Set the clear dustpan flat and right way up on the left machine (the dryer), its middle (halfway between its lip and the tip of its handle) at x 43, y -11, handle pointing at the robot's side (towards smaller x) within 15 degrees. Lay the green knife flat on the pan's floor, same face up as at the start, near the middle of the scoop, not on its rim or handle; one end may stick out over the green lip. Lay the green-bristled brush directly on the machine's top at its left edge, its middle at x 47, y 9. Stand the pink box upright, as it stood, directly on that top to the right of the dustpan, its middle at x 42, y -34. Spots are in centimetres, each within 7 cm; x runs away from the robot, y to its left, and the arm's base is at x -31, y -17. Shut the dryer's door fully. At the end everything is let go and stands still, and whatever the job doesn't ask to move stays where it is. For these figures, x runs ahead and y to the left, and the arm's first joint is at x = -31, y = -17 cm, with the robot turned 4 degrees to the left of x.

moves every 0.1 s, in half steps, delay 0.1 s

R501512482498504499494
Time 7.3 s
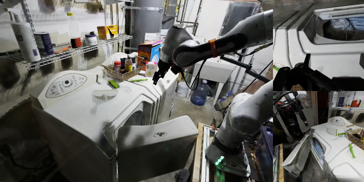C531 R540603443491596526440516422084e643516360

R502522464495508497494
R501548425489516496483
R502566391483522493488
R504582360480528491475
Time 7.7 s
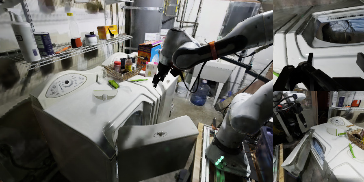C531 R540607438493597524437514424071e643516359

R508590344478532490485
R511594338475534491471
R513594339474534492481
R513598342474534492472
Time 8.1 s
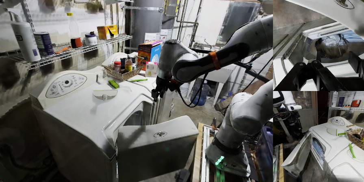C531 R540621416500599514427509432047e642516358

R511600346476532493479
R507610354475532495474
R503620361477534496484
R503638380479530497478
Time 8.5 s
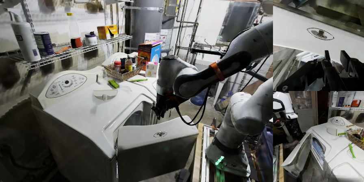C531 R542637392505600500418504443018e639515359

R503652396482526499486
R505668430489518499494
R508680454494512499500
R502672480495508497500
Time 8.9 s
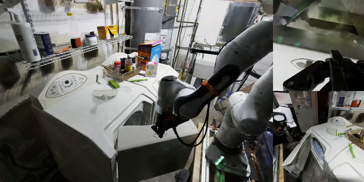C531 R543658378504600493413500451000e626515365

R497662498495506497500
R481618533497498498500
R466580568497490498500
R449542598498482499500
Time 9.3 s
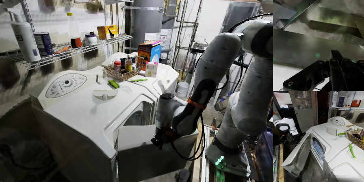C531 R545679378505600492413500452000e604518375

R439518612499476502500
R436508613500466500500
R500500500500500500500
R500500500500500500500
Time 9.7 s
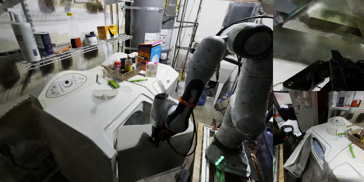C531 R541683385506599491416500446000e597521380

R515502481
R506498485
R500496491
R498494495
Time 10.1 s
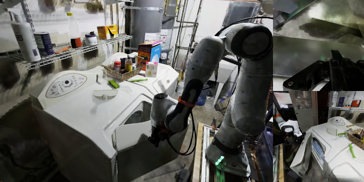C531 R542683385507599491416501445000e597522381

R498494495
R498494495
R500496496
R500496496
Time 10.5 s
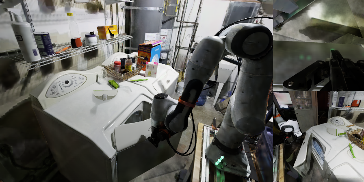C531 R542683384506599491416500446000e597521381

R501494498
R500494500
R502494501
hold
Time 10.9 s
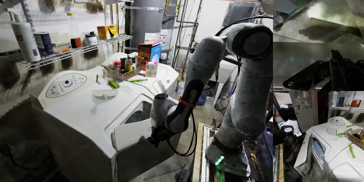C531 R542683384506599491415500447000e597521380

hold
hold
hold
hold
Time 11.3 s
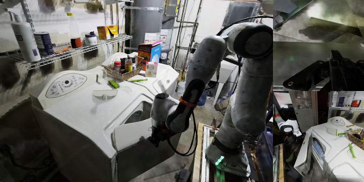C531 R542682384505599491415500447000e598521380

hold
R493502517500494500500
R484500532500488500500
R477500549500484500500
R471500564500480500500
R473504565501482498500
R478508559499484497500
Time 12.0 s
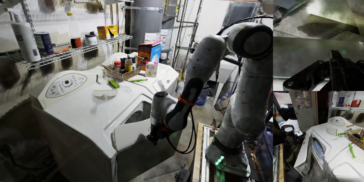C531 R539681388504600492418499443000e598521381

R480512551498486495500
R482514547498486495500
R481516546498486495500
R480516548498486495500
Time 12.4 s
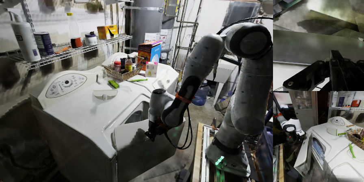C531 R536680393503600493420498440000e597521382

R477516553498482492500
R475516557498478492500
R467516566498474495500
R461518572500472496500
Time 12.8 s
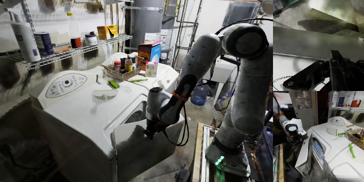C531 R534680397504600493424499435000e596522384

R455518576500472496500
R452518576500472496500
R450518573498472495500
R451518571498470495500
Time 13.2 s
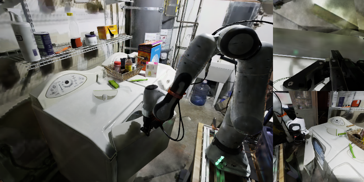C531 R528680403505600494431499427000e594524387

R450518568498470495500
R451518566500470496500
R457520560500474496500
R462520555500478496500
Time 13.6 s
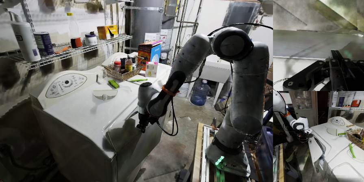C531 R522680409505600494440499420000e591527390

R470520550499482493500
R473520547499484493500
R476520546499484493500
R478520547499486493500
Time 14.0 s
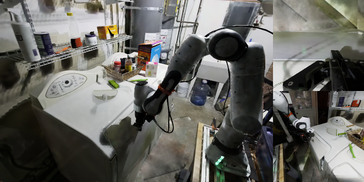C531 R516680412505600495445498417000e588529392

R486520540499488493500
R493520537501490494500
R497520533501492494500
R503520531501492494500
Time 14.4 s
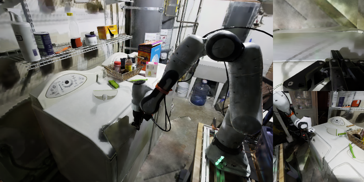C531 R514680414505600495447498415000e587530393

R504518530501492494500
R504518530501492494500
R503516527500494496500
R499512518
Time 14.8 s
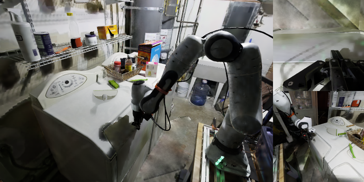C531 R514681416507600495449500414000e586531394

R495508513
R491502508
R490498506
R488494505
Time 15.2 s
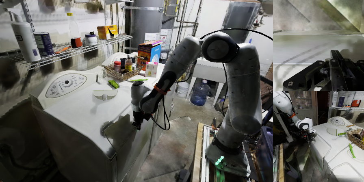C531 R516683417510599495450500413000e585532395

R488494505
R488494505
R496478500
R505460496
R504416493502508504514
R505372491502516504500
R486332497503528506516
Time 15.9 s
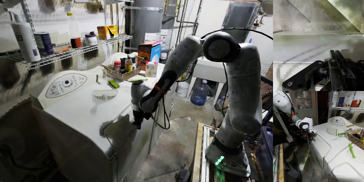C531 R515680418510599495450501414007e587530394

R470310499502538508507
R449314505501544507520
R434330511502550505515
R415354521500554504527
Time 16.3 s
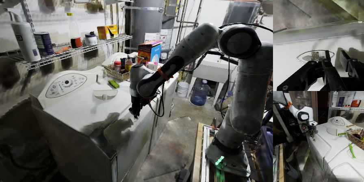C531 R509655423506600497437501422026e596523388

R402372527500556504518
R386388535498558503528
R376400540498558503521
R363414547498558503513
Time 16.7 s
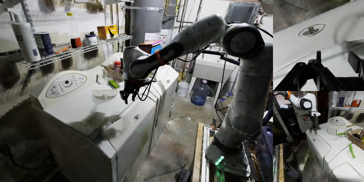C531 R495633430502600499420501440054e596523388

R354422551499556502500
R349430552499552502500
R342434556500548500500
R346458553501542498500
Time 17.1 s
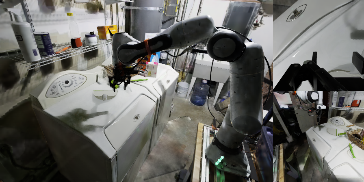C531 R477620441499600499407499463063e586531394

R349476552503536499500
R364502542504528505500
R371502537508524514500
R397478524509516517500
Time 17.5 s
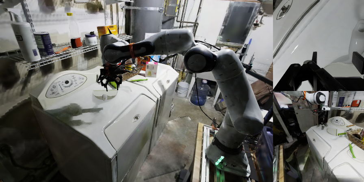C531 R464626448506600497403505478063e571547400

R439486502506510510500
R466496488502508504500
R478498483501506503500
R481496480
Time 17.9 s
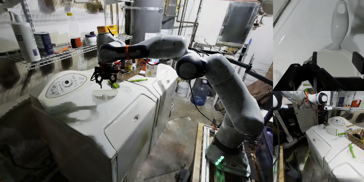C531 R456625452500600500402500481063e566556402

R484492479
R487492479
R487492479
R488494480
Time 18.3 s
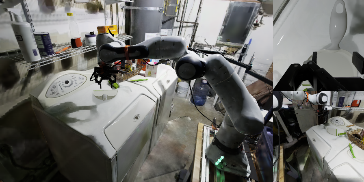C531 R455625452500600500402500482063e565556402

R492496486
R498498492
hold
hold
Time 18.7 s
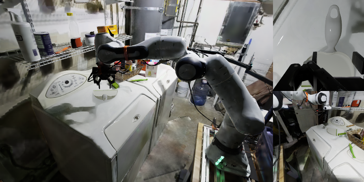C531 R454624449499600501401500483063e565556401

hold
hold
hold
hold
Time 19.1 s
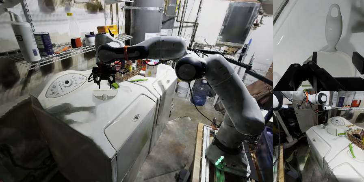C531 R454624450499600501401500484063e565556401

hold
R499518502498502499500
R497536505498504499500
R496564507
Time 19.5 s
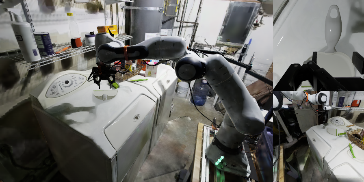C531 R454625449499600500401499484063e564557401

R493586508
R492588507
R492582507
R493564505
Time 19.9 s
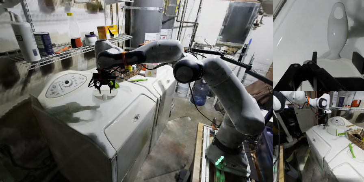C531 R454635450501600499401501485063e563560402

R494546503
R494526503
R495514502
R494508503
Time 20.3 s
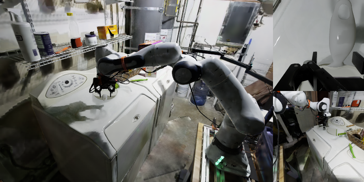C531 R454642450502600499401501485063e562561402

R494506503
R495506502
R495506502
R497506501
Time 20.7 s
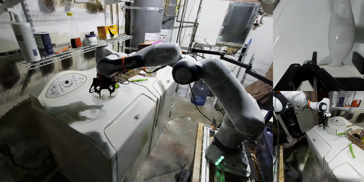C531 R453642450501600500401501485063e562561402

hold
hold
R503496499
R503494499
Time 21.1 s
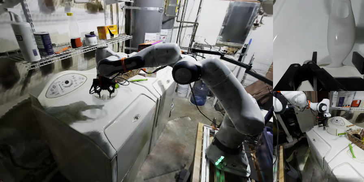C531 R453644450500600500401500486063e563561402

R504494498
R502494497
R502498497
hold
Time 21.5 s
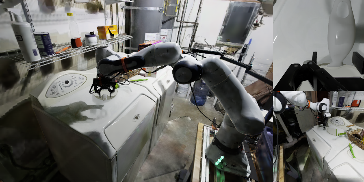C531 R453643450500600500401500486063e563561402

hold
hold
hold
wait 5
R499498502500500500460
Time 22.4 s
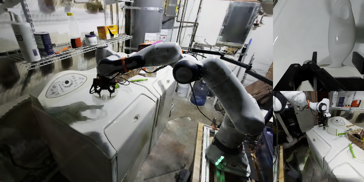C531 R453643450500600500401500486063e563560402

R499498502500500500460
R499498502500500500460
R499498502500500500460
R499498502500500500460
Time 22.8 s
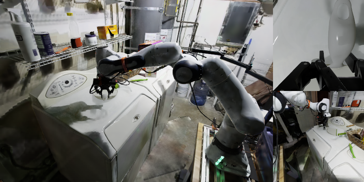C531 R453643450500600500401500486035e563560402

R499498502500500500470
R499500502500500500474
R499500502500500500474
R502482501500498500474
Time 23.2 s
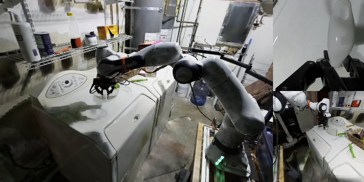C531 R453643450500600500401500486026e563560402

R504462498500496500490
R526448487500470500490
R550438477501444498490
R575452469500422496490
R591468464502410497490
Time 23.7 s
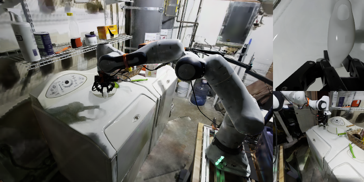C531 R454637449498600499404498472026e566555402

R597492463504406498490
R600510462504404498490
R589526468504414498490
R577536474505426498490
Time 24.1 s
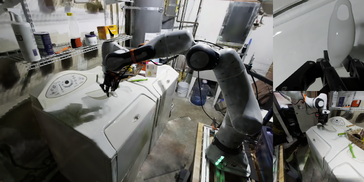C531 R464634443499600498425498433026e574544400

R557542484504446500490
R542546491504460500490
R529542498504474500490
R519538504504482500490
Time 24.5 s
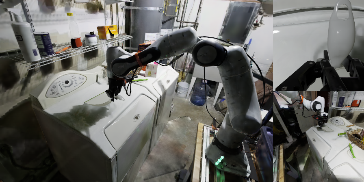C531 R471640440500600497444498417026e578539400

R512522507506488501490
R509512508503490502490
R508508507503492502490
R508506507503492502490
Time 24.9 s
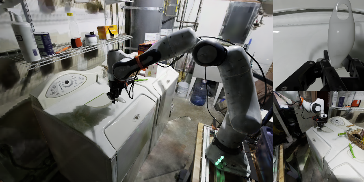C531 R472643439500600498447499415026e579539400

R508506507502492501490
R508506507503492499490
R509506505
R507506504
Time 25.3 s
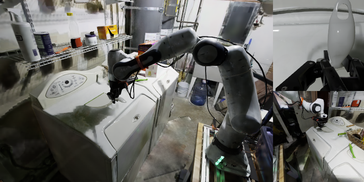C531 R472644440500600499449499414026e579539400

R505506503
R505504503
R505504503
R503504502
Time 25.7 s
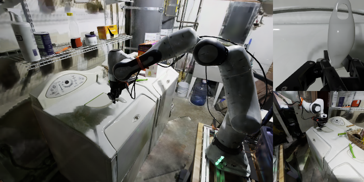C531 R473644440500600500450500413026e579538400

R503504502
hold
hold
hold
R500500500500502500525
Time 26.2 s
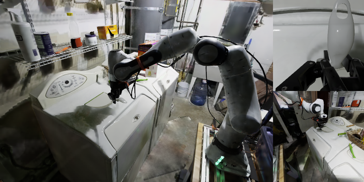C531 R473644440500600500450500413026e579538400

R500500500500502500525
R500500500500502500525
R497498501500502500517
R493474501501500503508
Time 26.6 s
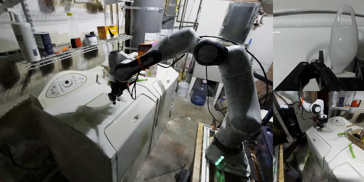C531 R474645440501600499450500413047e579538400

R491456500
R497418514
R504388525502498504500
R527394566505496503500
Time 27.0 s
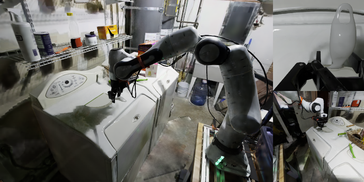C531 R474640442499600501450500413051e581537399

R546414602505494503500
R556456633505492503500
R556492649507490504500
R538512657506488506500
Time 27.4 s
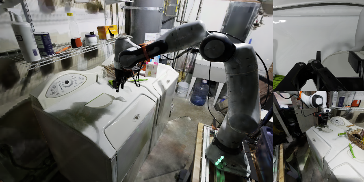C531 R480629457496600505451503413051e586534401

R512520658508488509500
R484522659508488509500
R464524661508488509500
R453526653507490508500
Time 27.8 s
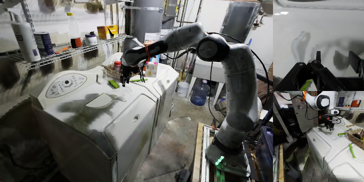C531 R487631481493599509455505411051e587537408

R448530645507490508500
R450536621506492506500
R453540600502494504500
R460538567
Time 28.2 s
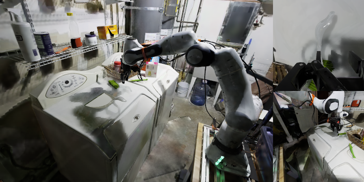C531 R484636500489599512457507410051e582548417

R466534543
R473520524
R480506512
R484496507
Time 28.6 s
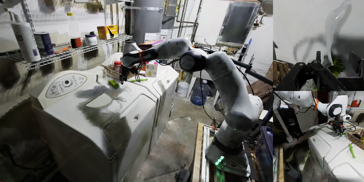C531 R481641507488598513458506410051e579556421

R487494502
R488494500
R488496500
R487496502
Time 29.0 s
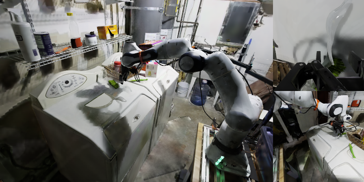C531 R481641507488599512458506409051e579558422

R488494505
R492492507
R497494505
R500496504
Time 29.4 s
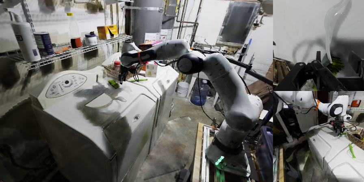C531 R479641507489599512459506409051e577560422

hold
hold
hold
hold
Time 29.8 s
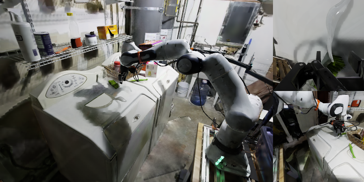C531 R479641508489599512459507409051e577560422

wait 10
R502514501500496500500
R502528508
R499550511500494500500
R494566515
R487566518
R484558521503498506500
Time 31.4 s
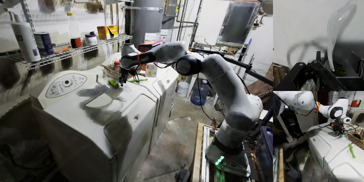C531 R480648507491599510461506408051e576562423

R480542523505500507500
R478530522505500507500
R481514521505500507500
R482504520503500506500
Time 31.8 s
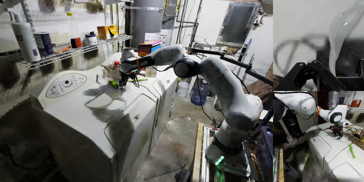C531 R480655508491599510461506408051e576566424

R483498518504500505500
R483496518504500505500
R485498514504498505500
R486498513504498505500
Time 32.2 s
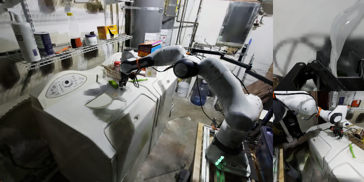C531 R480656509490599511461506408051e575567424

R487500511
R488500509
R493500505
R496500502
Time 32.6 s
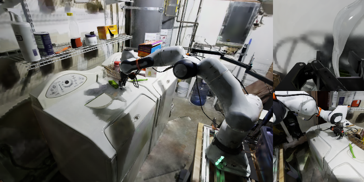C531 R478655510489599512462507408051e575568425

hold
hold
hold
hold
R501500498500500500460
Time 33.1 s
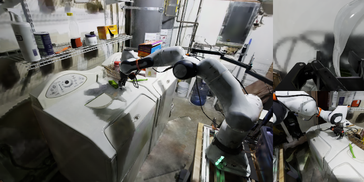C531 R478656510488599512462507408051e575568425

R501500498500500500460
R501500498500500500460
R501500498500500500462
R501500498500500500472
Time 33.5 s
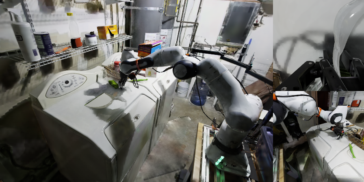C531 R478656510488598512462507408023e575568425

R503500499500500500482
R503500499498500499490
R503500499498500499490
R503500499498500499490
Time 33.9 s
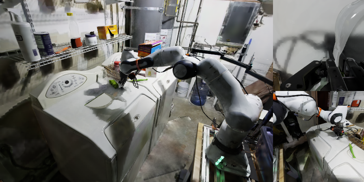C531 R477655510488598512462507408010e575568425

hold
hold
hold
R504500500
R504500500
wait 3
R499480493
R497460489
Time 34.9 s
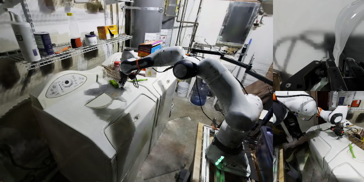C531 R478655510488599512462506408010e575568425

R480432454
R466410421
R452402378503498499490
R446406348
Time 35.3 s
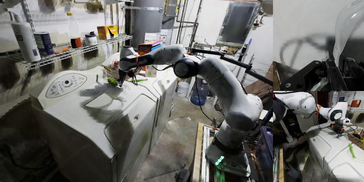C531 R474648505486598511464505407010e575565422

R448418328502500497490
R455428323501500494490
R461432329500500496490
R463434334502500497490
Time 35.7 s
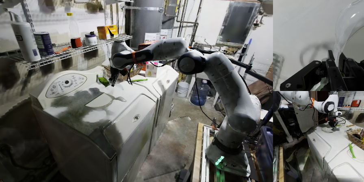C531 R461636481486598510468505405010e573555413

R463436339502500497490
R463436339504500498490
R458448338504500498490
R455460336
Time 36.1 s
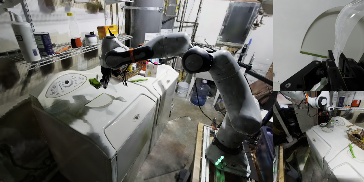C531 R451626456486599510472505404010e571549403

R454492338504502498490
R450520341503500499490
R453560356
R452592369503502499490
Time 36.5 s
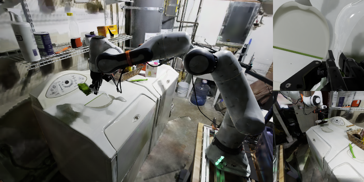C531 R442624430487599510475506403010e567548395

R455612397502502501490
R453620416
R461606443502504505490
R467590461503504506490
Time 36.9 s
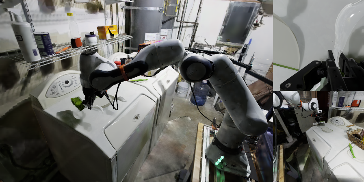C531 R437640412490599509478506403010e562554390

R472568477502504508490
R475552488504506509490
R478542494504506509490
R482536499505506507490
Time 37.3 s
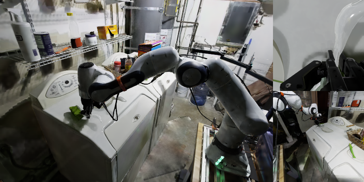C531 R435652408489599508479506403010e559559389

R484524500505506507490
R484512500503506506490
R487504499503506506490
R487504499503506506490
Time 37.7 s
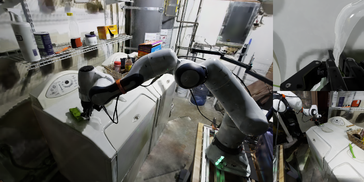C531 R435655408489599508479506403010e558561389

R487504499503506506490
R487504499503506506490
R489504499504506505490
R494502499
hold
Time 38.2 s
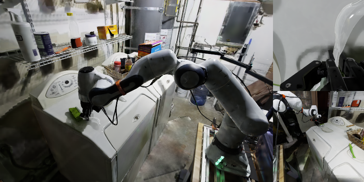C531 R433656408487599510476507403010e558561388

hold
hold
R503498502
hold
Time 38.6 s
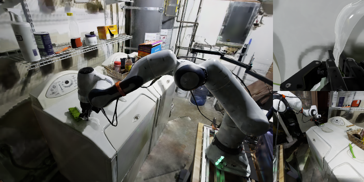C531 R433656408487598511475508403010e557561388

hold
hold
hold
hold
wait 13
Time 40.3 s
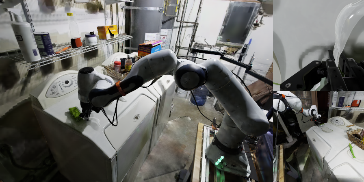C531 R433656408487598511475508403010e558561388

hold
hold
R500500500497500501526
R500500500497500501526
R500500500499498502525
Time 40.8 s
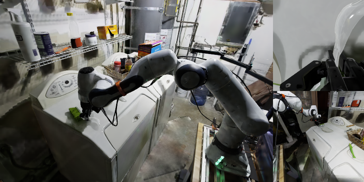C531 R433656408487599511475507403015e558561388

R500502500500498500516
R499482497500498500506
R499464497
R511424513
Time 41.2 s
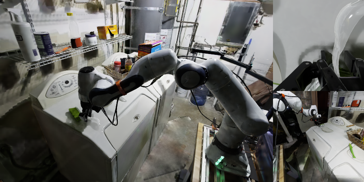C531 R433655408486598510475507403036e558559388

R527394529502498501500
R559388566503496499507
R591396595503496499507
R615426618503494499511
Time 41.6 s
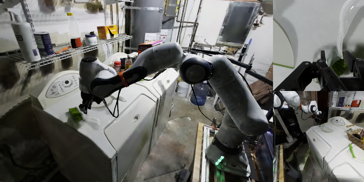C531 R435640413482598512475507403039e563552389

R627450629504494500506
R626468631505494503510
R623478627504494505505
R618478624505492507509
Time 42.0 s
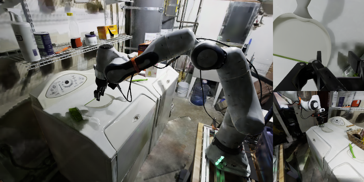C531 R451631435481597514475509403051e575540394

R615476625505492507505
R613472626507492508510
R610470627507492508505
R607468627508492509510
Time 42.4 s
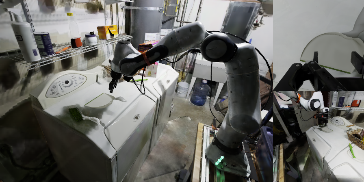C531 R468628456478596515477510403061e587532398

R606468629508492509505
R604468630507490511511
R603468632507490511506
R602468633507490511510
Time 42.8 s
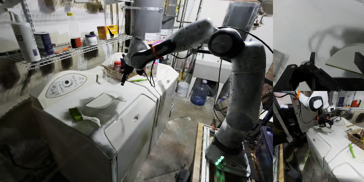C531 R485624477472594518478512403072e596528400

R599470634508492509505
R594470634510490510509
R591468636510490510500
R590468638509490512500
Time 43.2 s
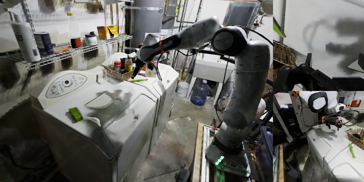C531 R502620498467592520480514403082e603526404

R588466641507490511500
R583464646507490511500
R578464650507490511500
R574470650506490510500
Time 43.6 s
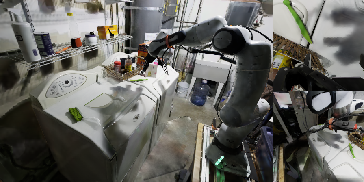C531 R520615518462590524480518404084e608526408

R572474653504488509500
R571476655501488510500
R571476659501488510500
R571476662501488510500
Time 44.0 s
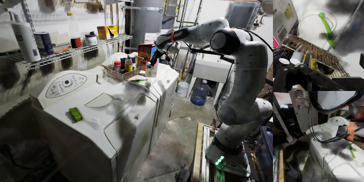C531 R536610538459587526481520404084e612530416

R572478665501488510500
R564484658501488510500
R559490653502490508500
R543504635502490508500
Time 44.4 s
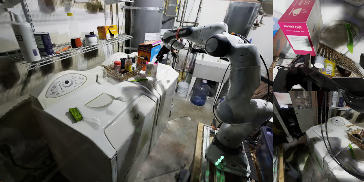C531 R551606558456586526483520404084e616539427

R529516620502490505500
R509528590502492505500
R496536569501492503500
R489530544502494501500
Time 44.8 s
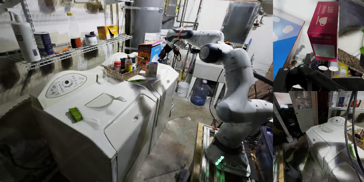C531 R558607572452584526483520403084e617552438

R488518530503494499500
R489508519502494497500
R490504513502494497500
R491504511502494497500
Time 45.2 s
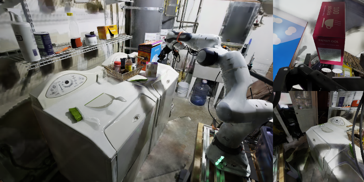C531 R557610575451583526483520403084e617558441

R492508509500494496500
R495504513502496497500
R499492518505498498500
R503478520507500499500
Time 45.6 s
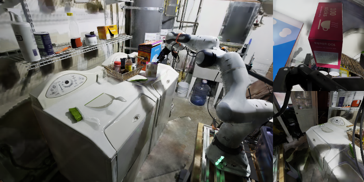C531 R556614574451585522486518403084e616560443

R506468515507500499500
R506470510
R505480503
R503494499
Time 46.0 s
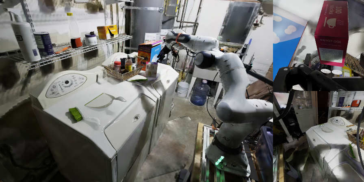C531 R556611577451584525486521403084e615562443

R502502497
R502504497
R500504496
R500504496
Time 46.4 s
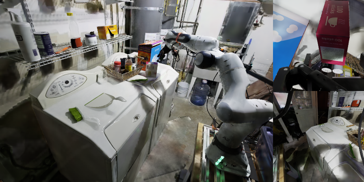C531 R556610577452584525486521403084e615562443

R500504496
R502504497
R502502497
hold
hold
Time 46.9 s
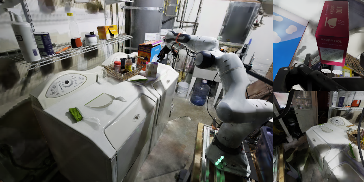C531 R556611577452584525486521403084e615562443

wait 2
R501496498
R500508504
R500522512500498500500
R500534516
R499542518
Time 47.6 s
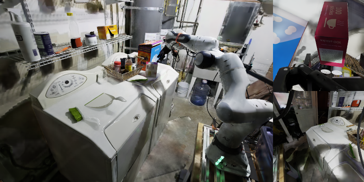C531 R556612576452584524487520403084e615563443

R499546522
R497544526
R498542529
R498542529
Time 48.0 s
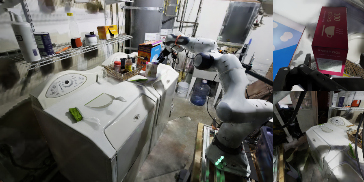C531 R557618576452585522488519403084e615565445

R498538529505500503500
R495534529505502503500
R495522529507502504500
R494514527507502504500
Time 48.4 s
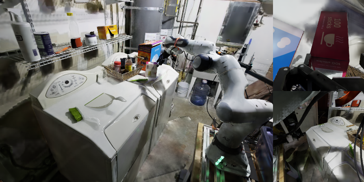C531 R557623577452585522488518402084e615568446

R493514524505502503500
R494512522505502503500
R494512522
R493512521505502503500
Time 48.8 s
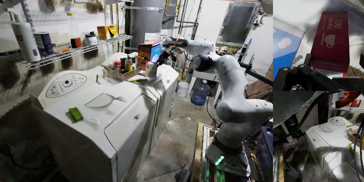C531 R557624578452585522488519403084e615569446

R494510519
R492508514
R495496513
R495484509
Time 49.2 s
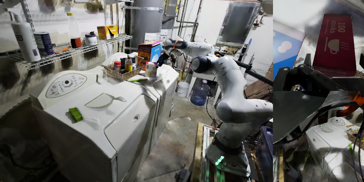C531 R557627579452585523487519403084e614571447

R497478505
R500484500
R501492498
R503502495
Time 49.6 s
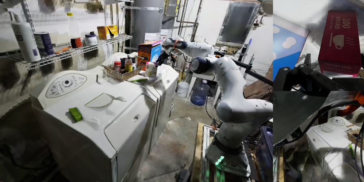C531 R556625581451583525487522403084e614573447

R501504494
R501504494
R501504494
R501504494
R501504494
R501502494
R501502494
R501502494
R501500494
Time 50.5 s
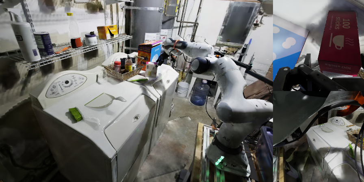C531 R556625581451584525487522403084e614573447

R502498497
R502496497
R502496497
R502496497
R502496497500500500460
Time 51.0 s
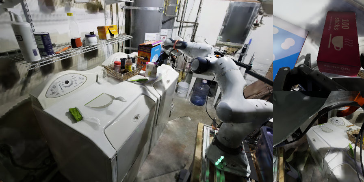C531 R556626580451584525487521403084e614573447

R502496497500500500460
R503496499500500500460
R503498499500500500460
R502500501500500500460
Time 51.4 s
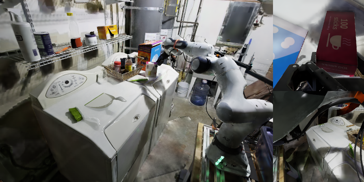C531 R556625580452584524487521403066e614572447

R502500501500500500460
R502500501500500500460
hold
R499482497
R498462492
R485442462
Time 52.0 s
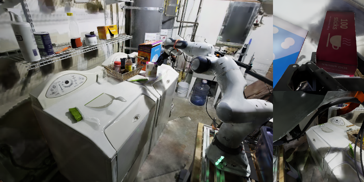C531 R556624580452584525487521403066e614570446

R485448457
R474438428
R465438395
R453442363
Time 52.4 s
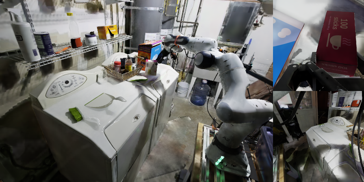C531 R554617574452584523489521403066e615560442

R445446338499506502490
R441460320497506501490
R436476317496508500490
R430478327497508501490
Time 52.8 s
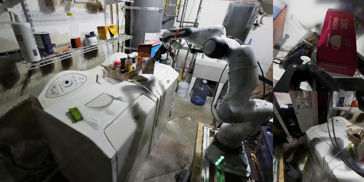C531 R543606554451584523491521403066e615540428

R417466345502510501490
R406456362503510502490
R394458374504510505490
R390464382504508505490
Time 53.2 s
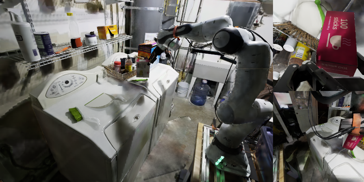C531 R528603529453585521490519402066e613528412

R391490388505508503490
R395514393505508503490
R412546407507508504490
R428568420507508504490
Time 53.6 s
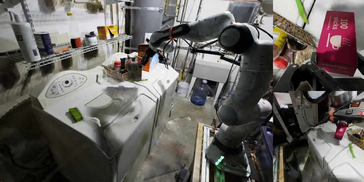C531 R511603509452585521490518402066e611523403

R451576445507508504490
R465572464505508503490
R473554487504508505490
R476540502506506506490
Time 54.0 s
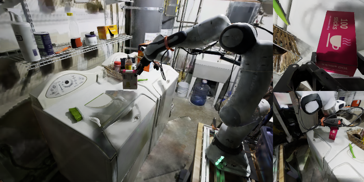C531 R504616496453586522489519402066e608523400

R474530513505506507490
R474524517505506507490
R475524520505506507490
R475524520505504507490
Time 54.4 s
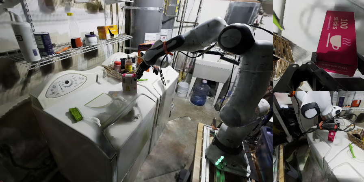C531 R504623494454586522489519403066e607524401

R474520522505504507490
R474516522505504507490
R475506525505504507490
R476500523505504507490
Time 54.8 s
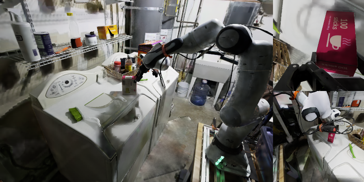C531 R504627494454586523488519403066e606525403

R477498521503502506490
R477498521503502506490
R477498521503502506490
R477498521503502506490
R478498519503502506490
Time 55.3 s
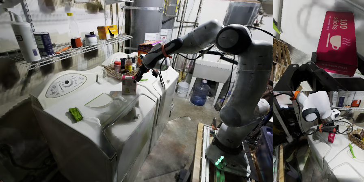C531 R504627494453585523488520403066e606525403

R478496518
R483494513
R490494510
R497494505
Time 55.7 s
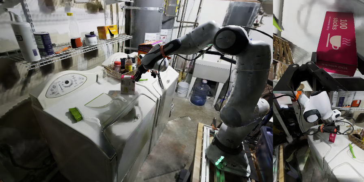C531 R501628496452584525486520403066e605526405

R501496503
R503498499
R504498498
R505500498
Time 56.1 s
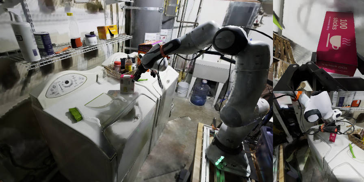C531 R500627497451584525486520403066e604526406

R505500498
R505500498
R504500498
R504500498
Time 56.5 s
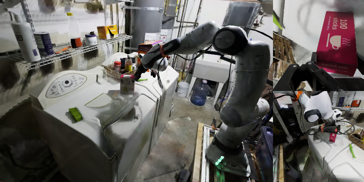C531 R500627497451584525486521403066e604526406

R502498497
R504498498
R504498498
R504498498
R504498498
R504498498
R504498498501500498518
R504498498501500498518
R503500495501500498519
R503500495498500499512
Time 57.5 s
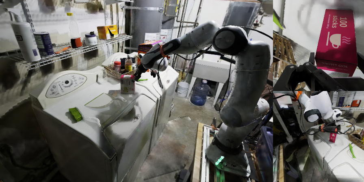C531 R500627497451584525486521403076e604526405

R504486493
R504470489
R507432483496498495500
R509398480493496492500
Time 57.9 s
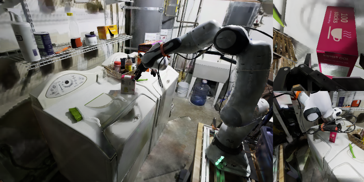C531 R500624497451583525487522403084e605525404

R536398509490492485485
R563410543488490481485
R582474583485488478475
R590532613485486473485
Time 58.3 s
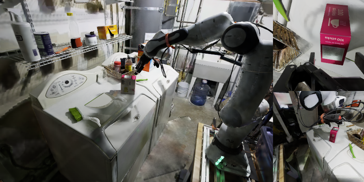C531 R506609497455587520492518402070e609522399

R576578637485482473478
R554602652485478473486
R525606663486478476492
R506604671486478476500
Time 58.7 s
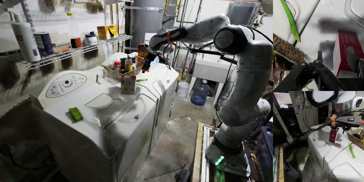C531 R520615512466594511502513401046e608528409

R493596666488482480500
R488592659491484483500
R481580639497488489500
R477564622501492494500
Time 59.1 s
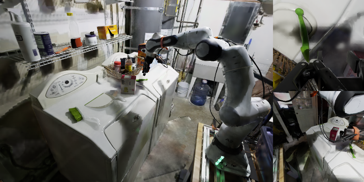C531 R523630529477597501512504401046e601545427

R476542595504496498500
R482540564
R492534543
R500528532
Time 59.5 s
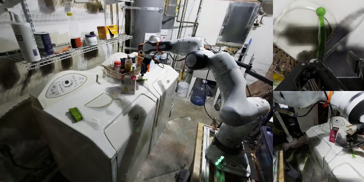C531 R519636540477597501515504401046e596561436

R506520526
R511516522
R512516520
R512518519
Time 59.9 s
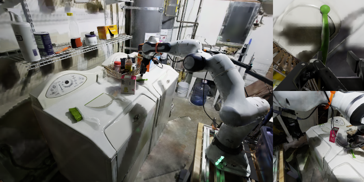C531 R518637541477597501515504401046e595565437

R508516518
R505506516
R499494513
R500488509
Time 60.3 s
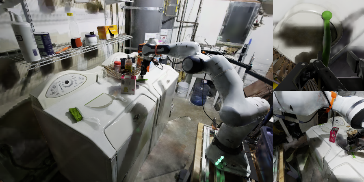C531 R520641542479598501515504401046e594568438

R500486504
R500492500
hold
R500502496
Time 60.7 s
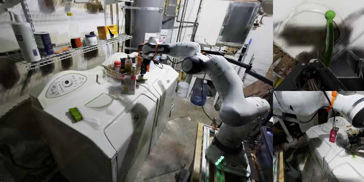C531 R520639544479598502515505401046e594569439

R500502496
R500502496
R500502496
R500502496
R500502496
R500502496
R500502496
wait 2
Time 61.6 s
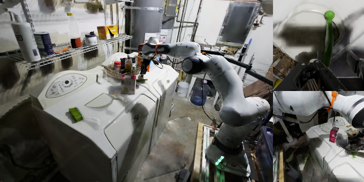C531 R520639543479598501515504401046e594569439

R500496500
R500494500
R502494501
R496514507502504501500
R493534512502508501500
R489554512502508501500
R485568514502508501500
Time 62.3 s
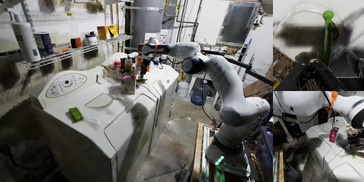C531 R519641543479598501515504401046e594569439

R482566515503506502500
R480558514504504500500
R481538512504504500500
R484522512
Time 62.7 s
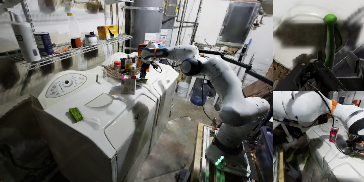C531 R519649543479598500514503401046e594572440

R485510514504504500500
R487506515504504500500
R487506515504504500500
R487506515504504500500
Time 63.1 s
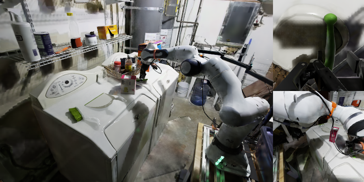C531 R518650543479598500514503401046e593573440

R488506514
R490506513
R496504511
R500500509
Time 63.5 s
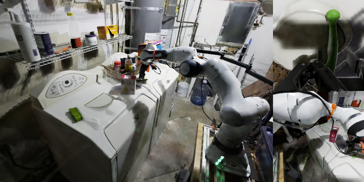C531 R517651544479598502512504401046e593575440

R503498506
R503496502
R504498498
R502498497
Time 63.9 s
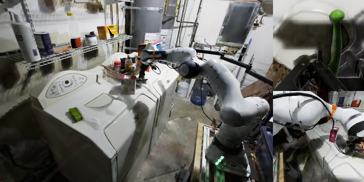C531 R517651545479598503512506401046e592576440

R503500495
R503500495
R503500495
R503500495
R503500495
R503498495
R503498495
R503500495
R502498497
R502498497
R502496497
R502496497
R501496498
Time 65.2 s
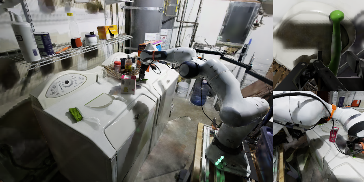C531 R517651545479598503512505401046e592576440

R501498498
hold
hold
hold
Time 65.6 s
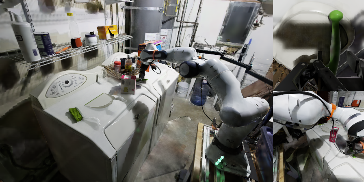C531 R517651545479598503512505401046e592575440

R500500500499500502460
R500500500499500502460
R500498500499500502460
R498498499499500502467
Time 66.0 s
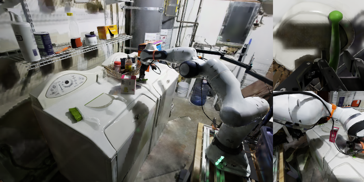C531 R517651545479598503512505401028e592575440

R498500499499500502477
R498500499499500502482
R498500499500500500482
R498500499500500500482
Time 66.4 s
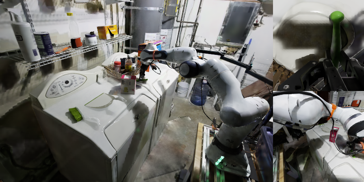C531 R517651545479598502512505401018e593575440

R509484492
R521468484
R527430460
R530400439502502501490
R520372408502504501490
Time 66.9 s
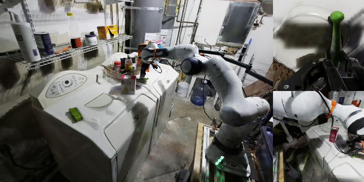C531 R519646543479598503511505401018e594568438

R510358384500506500490
R493358365500508500490
R479366357500510500490
R454388357501512498490
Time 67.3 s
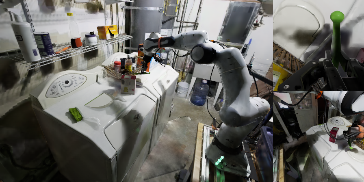C531 R519625530478597503509505401018e599547428

R433408359501512498490
R401438366501512498490
R381460378501512498490
R363484393501512498490
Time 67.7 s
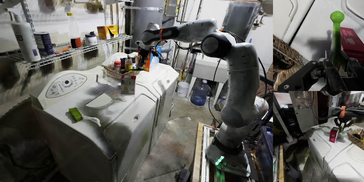C531 R508610508478597503504504400018e600534415

R354500408504514498490
R347510421506514497490
R339512432506514497490
R330522439507514499490
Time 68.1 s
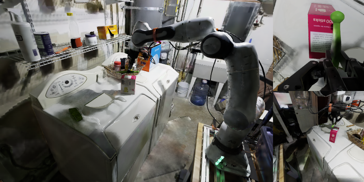C531 R489608489479598503498502400018e593534409

R327532441506514501490
R334552440504512500490
R340566437504512500490
R355588436507512499490
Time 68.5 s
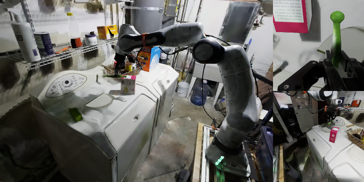C531 R467613474479598504493502400018e582541408

R368604437507512499490
R384612446509510500490
R397612455508510502490
R415600472508508502490
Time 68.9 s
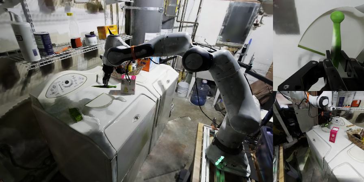C531 R451628460481598504489502401018e572550406

R430588486510506503490
R446566502510506503490
R459550511510504503490
R467528518510504503490
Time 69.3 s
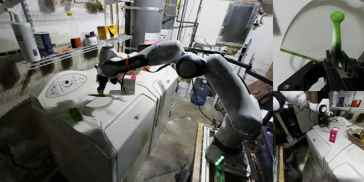C531 R444642454481598504487501401018e566557406

R470512520510502503490
R471504518510502503490
R472502517510502503490
R473504515508502502490
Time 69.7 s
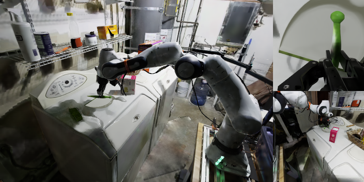C531 R444644455481598504486502401018e565559406

R473504515508502502490
R474504513508502502490
R478498511505502503490
R483492509
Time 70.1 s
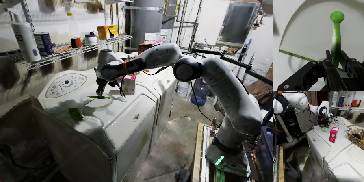C531 R442646455481598507486504401018e564561406

R491488508
R496488507
R502492504
R504498500
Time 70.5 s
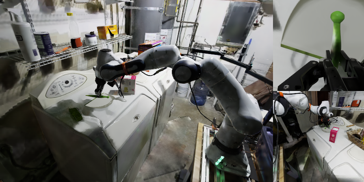C531 R440644457480598508485505401018e563563405

R506502497
R506502497
R506502497
R506502497
R506502497
R506502497
R506502497
R506500497
R506500497
R505500498
R505498498
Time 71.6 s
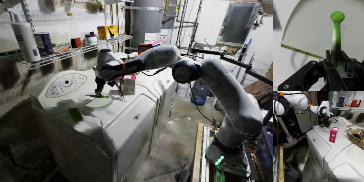C531 R440645457480598508485505401018e563563406

R504498498
R504496498
R502496497
R502496497
R506512501
R512528507
R510542506
R506548506
R495544504
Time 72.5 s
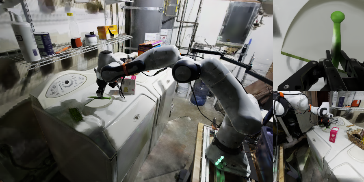C531 R443649457482598507485505401018e564563406

R488540505503498506490
R484528505503498506490
R482518508503498506490
R481512510503498506490
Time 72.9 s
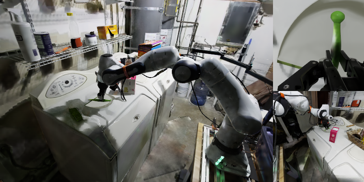C531 R444653456483598507485504401018e564563406

R481508510503498506490
R481508510503498506490
R481508510503498506490
R483508509503498506490
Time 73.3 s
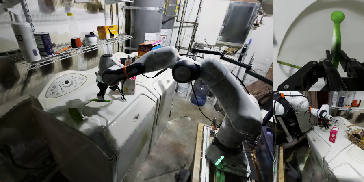C531 R444653457482598507485504401018e564563407

R486508508
R492504507
R495502504
R498500503
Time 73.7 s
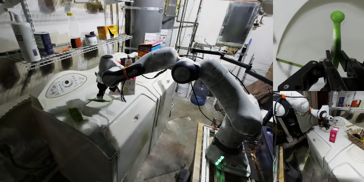C531 R442654457480598508485505401018e563564407

R498500503
hold
hold
hold
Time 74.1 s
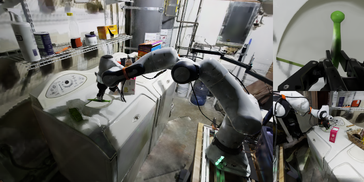C531 R442654457480598508485505401018e563565407

hold
hold
R501500498501500498517
R501500498501500498517
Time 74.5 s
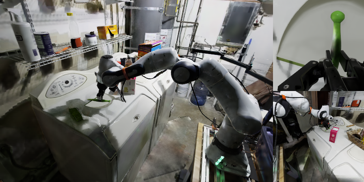C531 R442654458480598508486505401018e563565407

R501500498501500498517
R501500498500500500510
R502478497
R500458496
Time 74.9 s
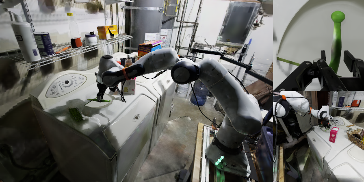C531 R442655458480598508486505401035e563565407

R506414490
R515378481
R535350467498500496523
R550338457496500495523
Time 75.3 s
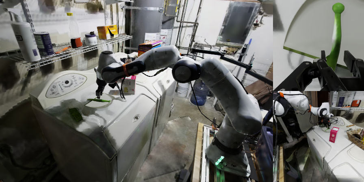C531 R440645459478597510486507401037e564562406

R562356448496500495537
R571382444494502494528
R570418445492502493527
R565444450491502495518
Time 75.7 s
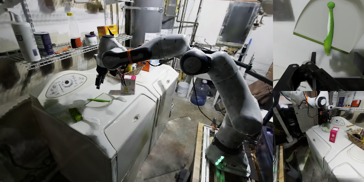C531 R444622456478597512487509401071e569551403

R553472459491504495508
R545490466491504495500
R537500471490504497500
R531502474490504497500
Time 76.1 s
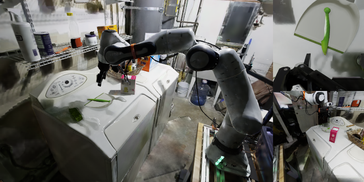C531 R448617453479597512487509401084e573545401

R528500475490504497500
R525498475492504498500
R524498477492504498500
R522502482495502497500
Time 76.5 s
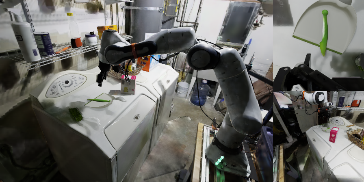C531 R449616452479597510486507401084e574544400

R516508488
R510510494
R503508499
R497504501
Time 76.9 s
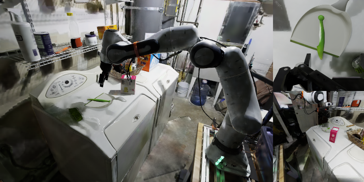C531 R452617450480598508486505401084e576541400

R494500503
R494498503
R494498503
R494498503
R494498503
R494498503
R494498503
R494498503
R494500503
R494500503
R495502502
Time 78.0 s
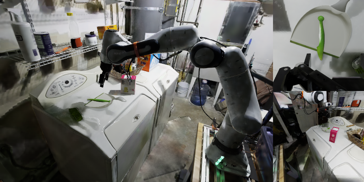C531 R452617450480598508486505401084e576541400

R495504502
R495504502
R495504502
R495504502
R496504502
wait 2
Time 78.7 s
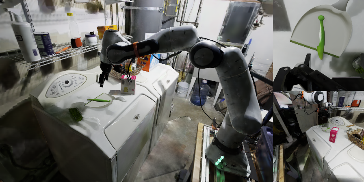C531 R452617450480598508486505401084e576542400

hold
hold
hold
hold
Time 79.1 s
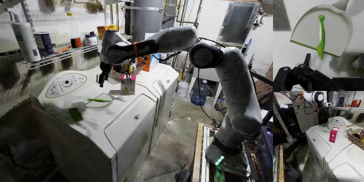C531 R451617450480598508486505401084e576542400

hold
hold
hold
hold
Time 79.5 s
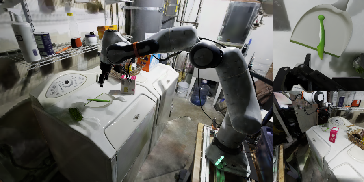C531 R451617450480598508486505401084e576542400

done
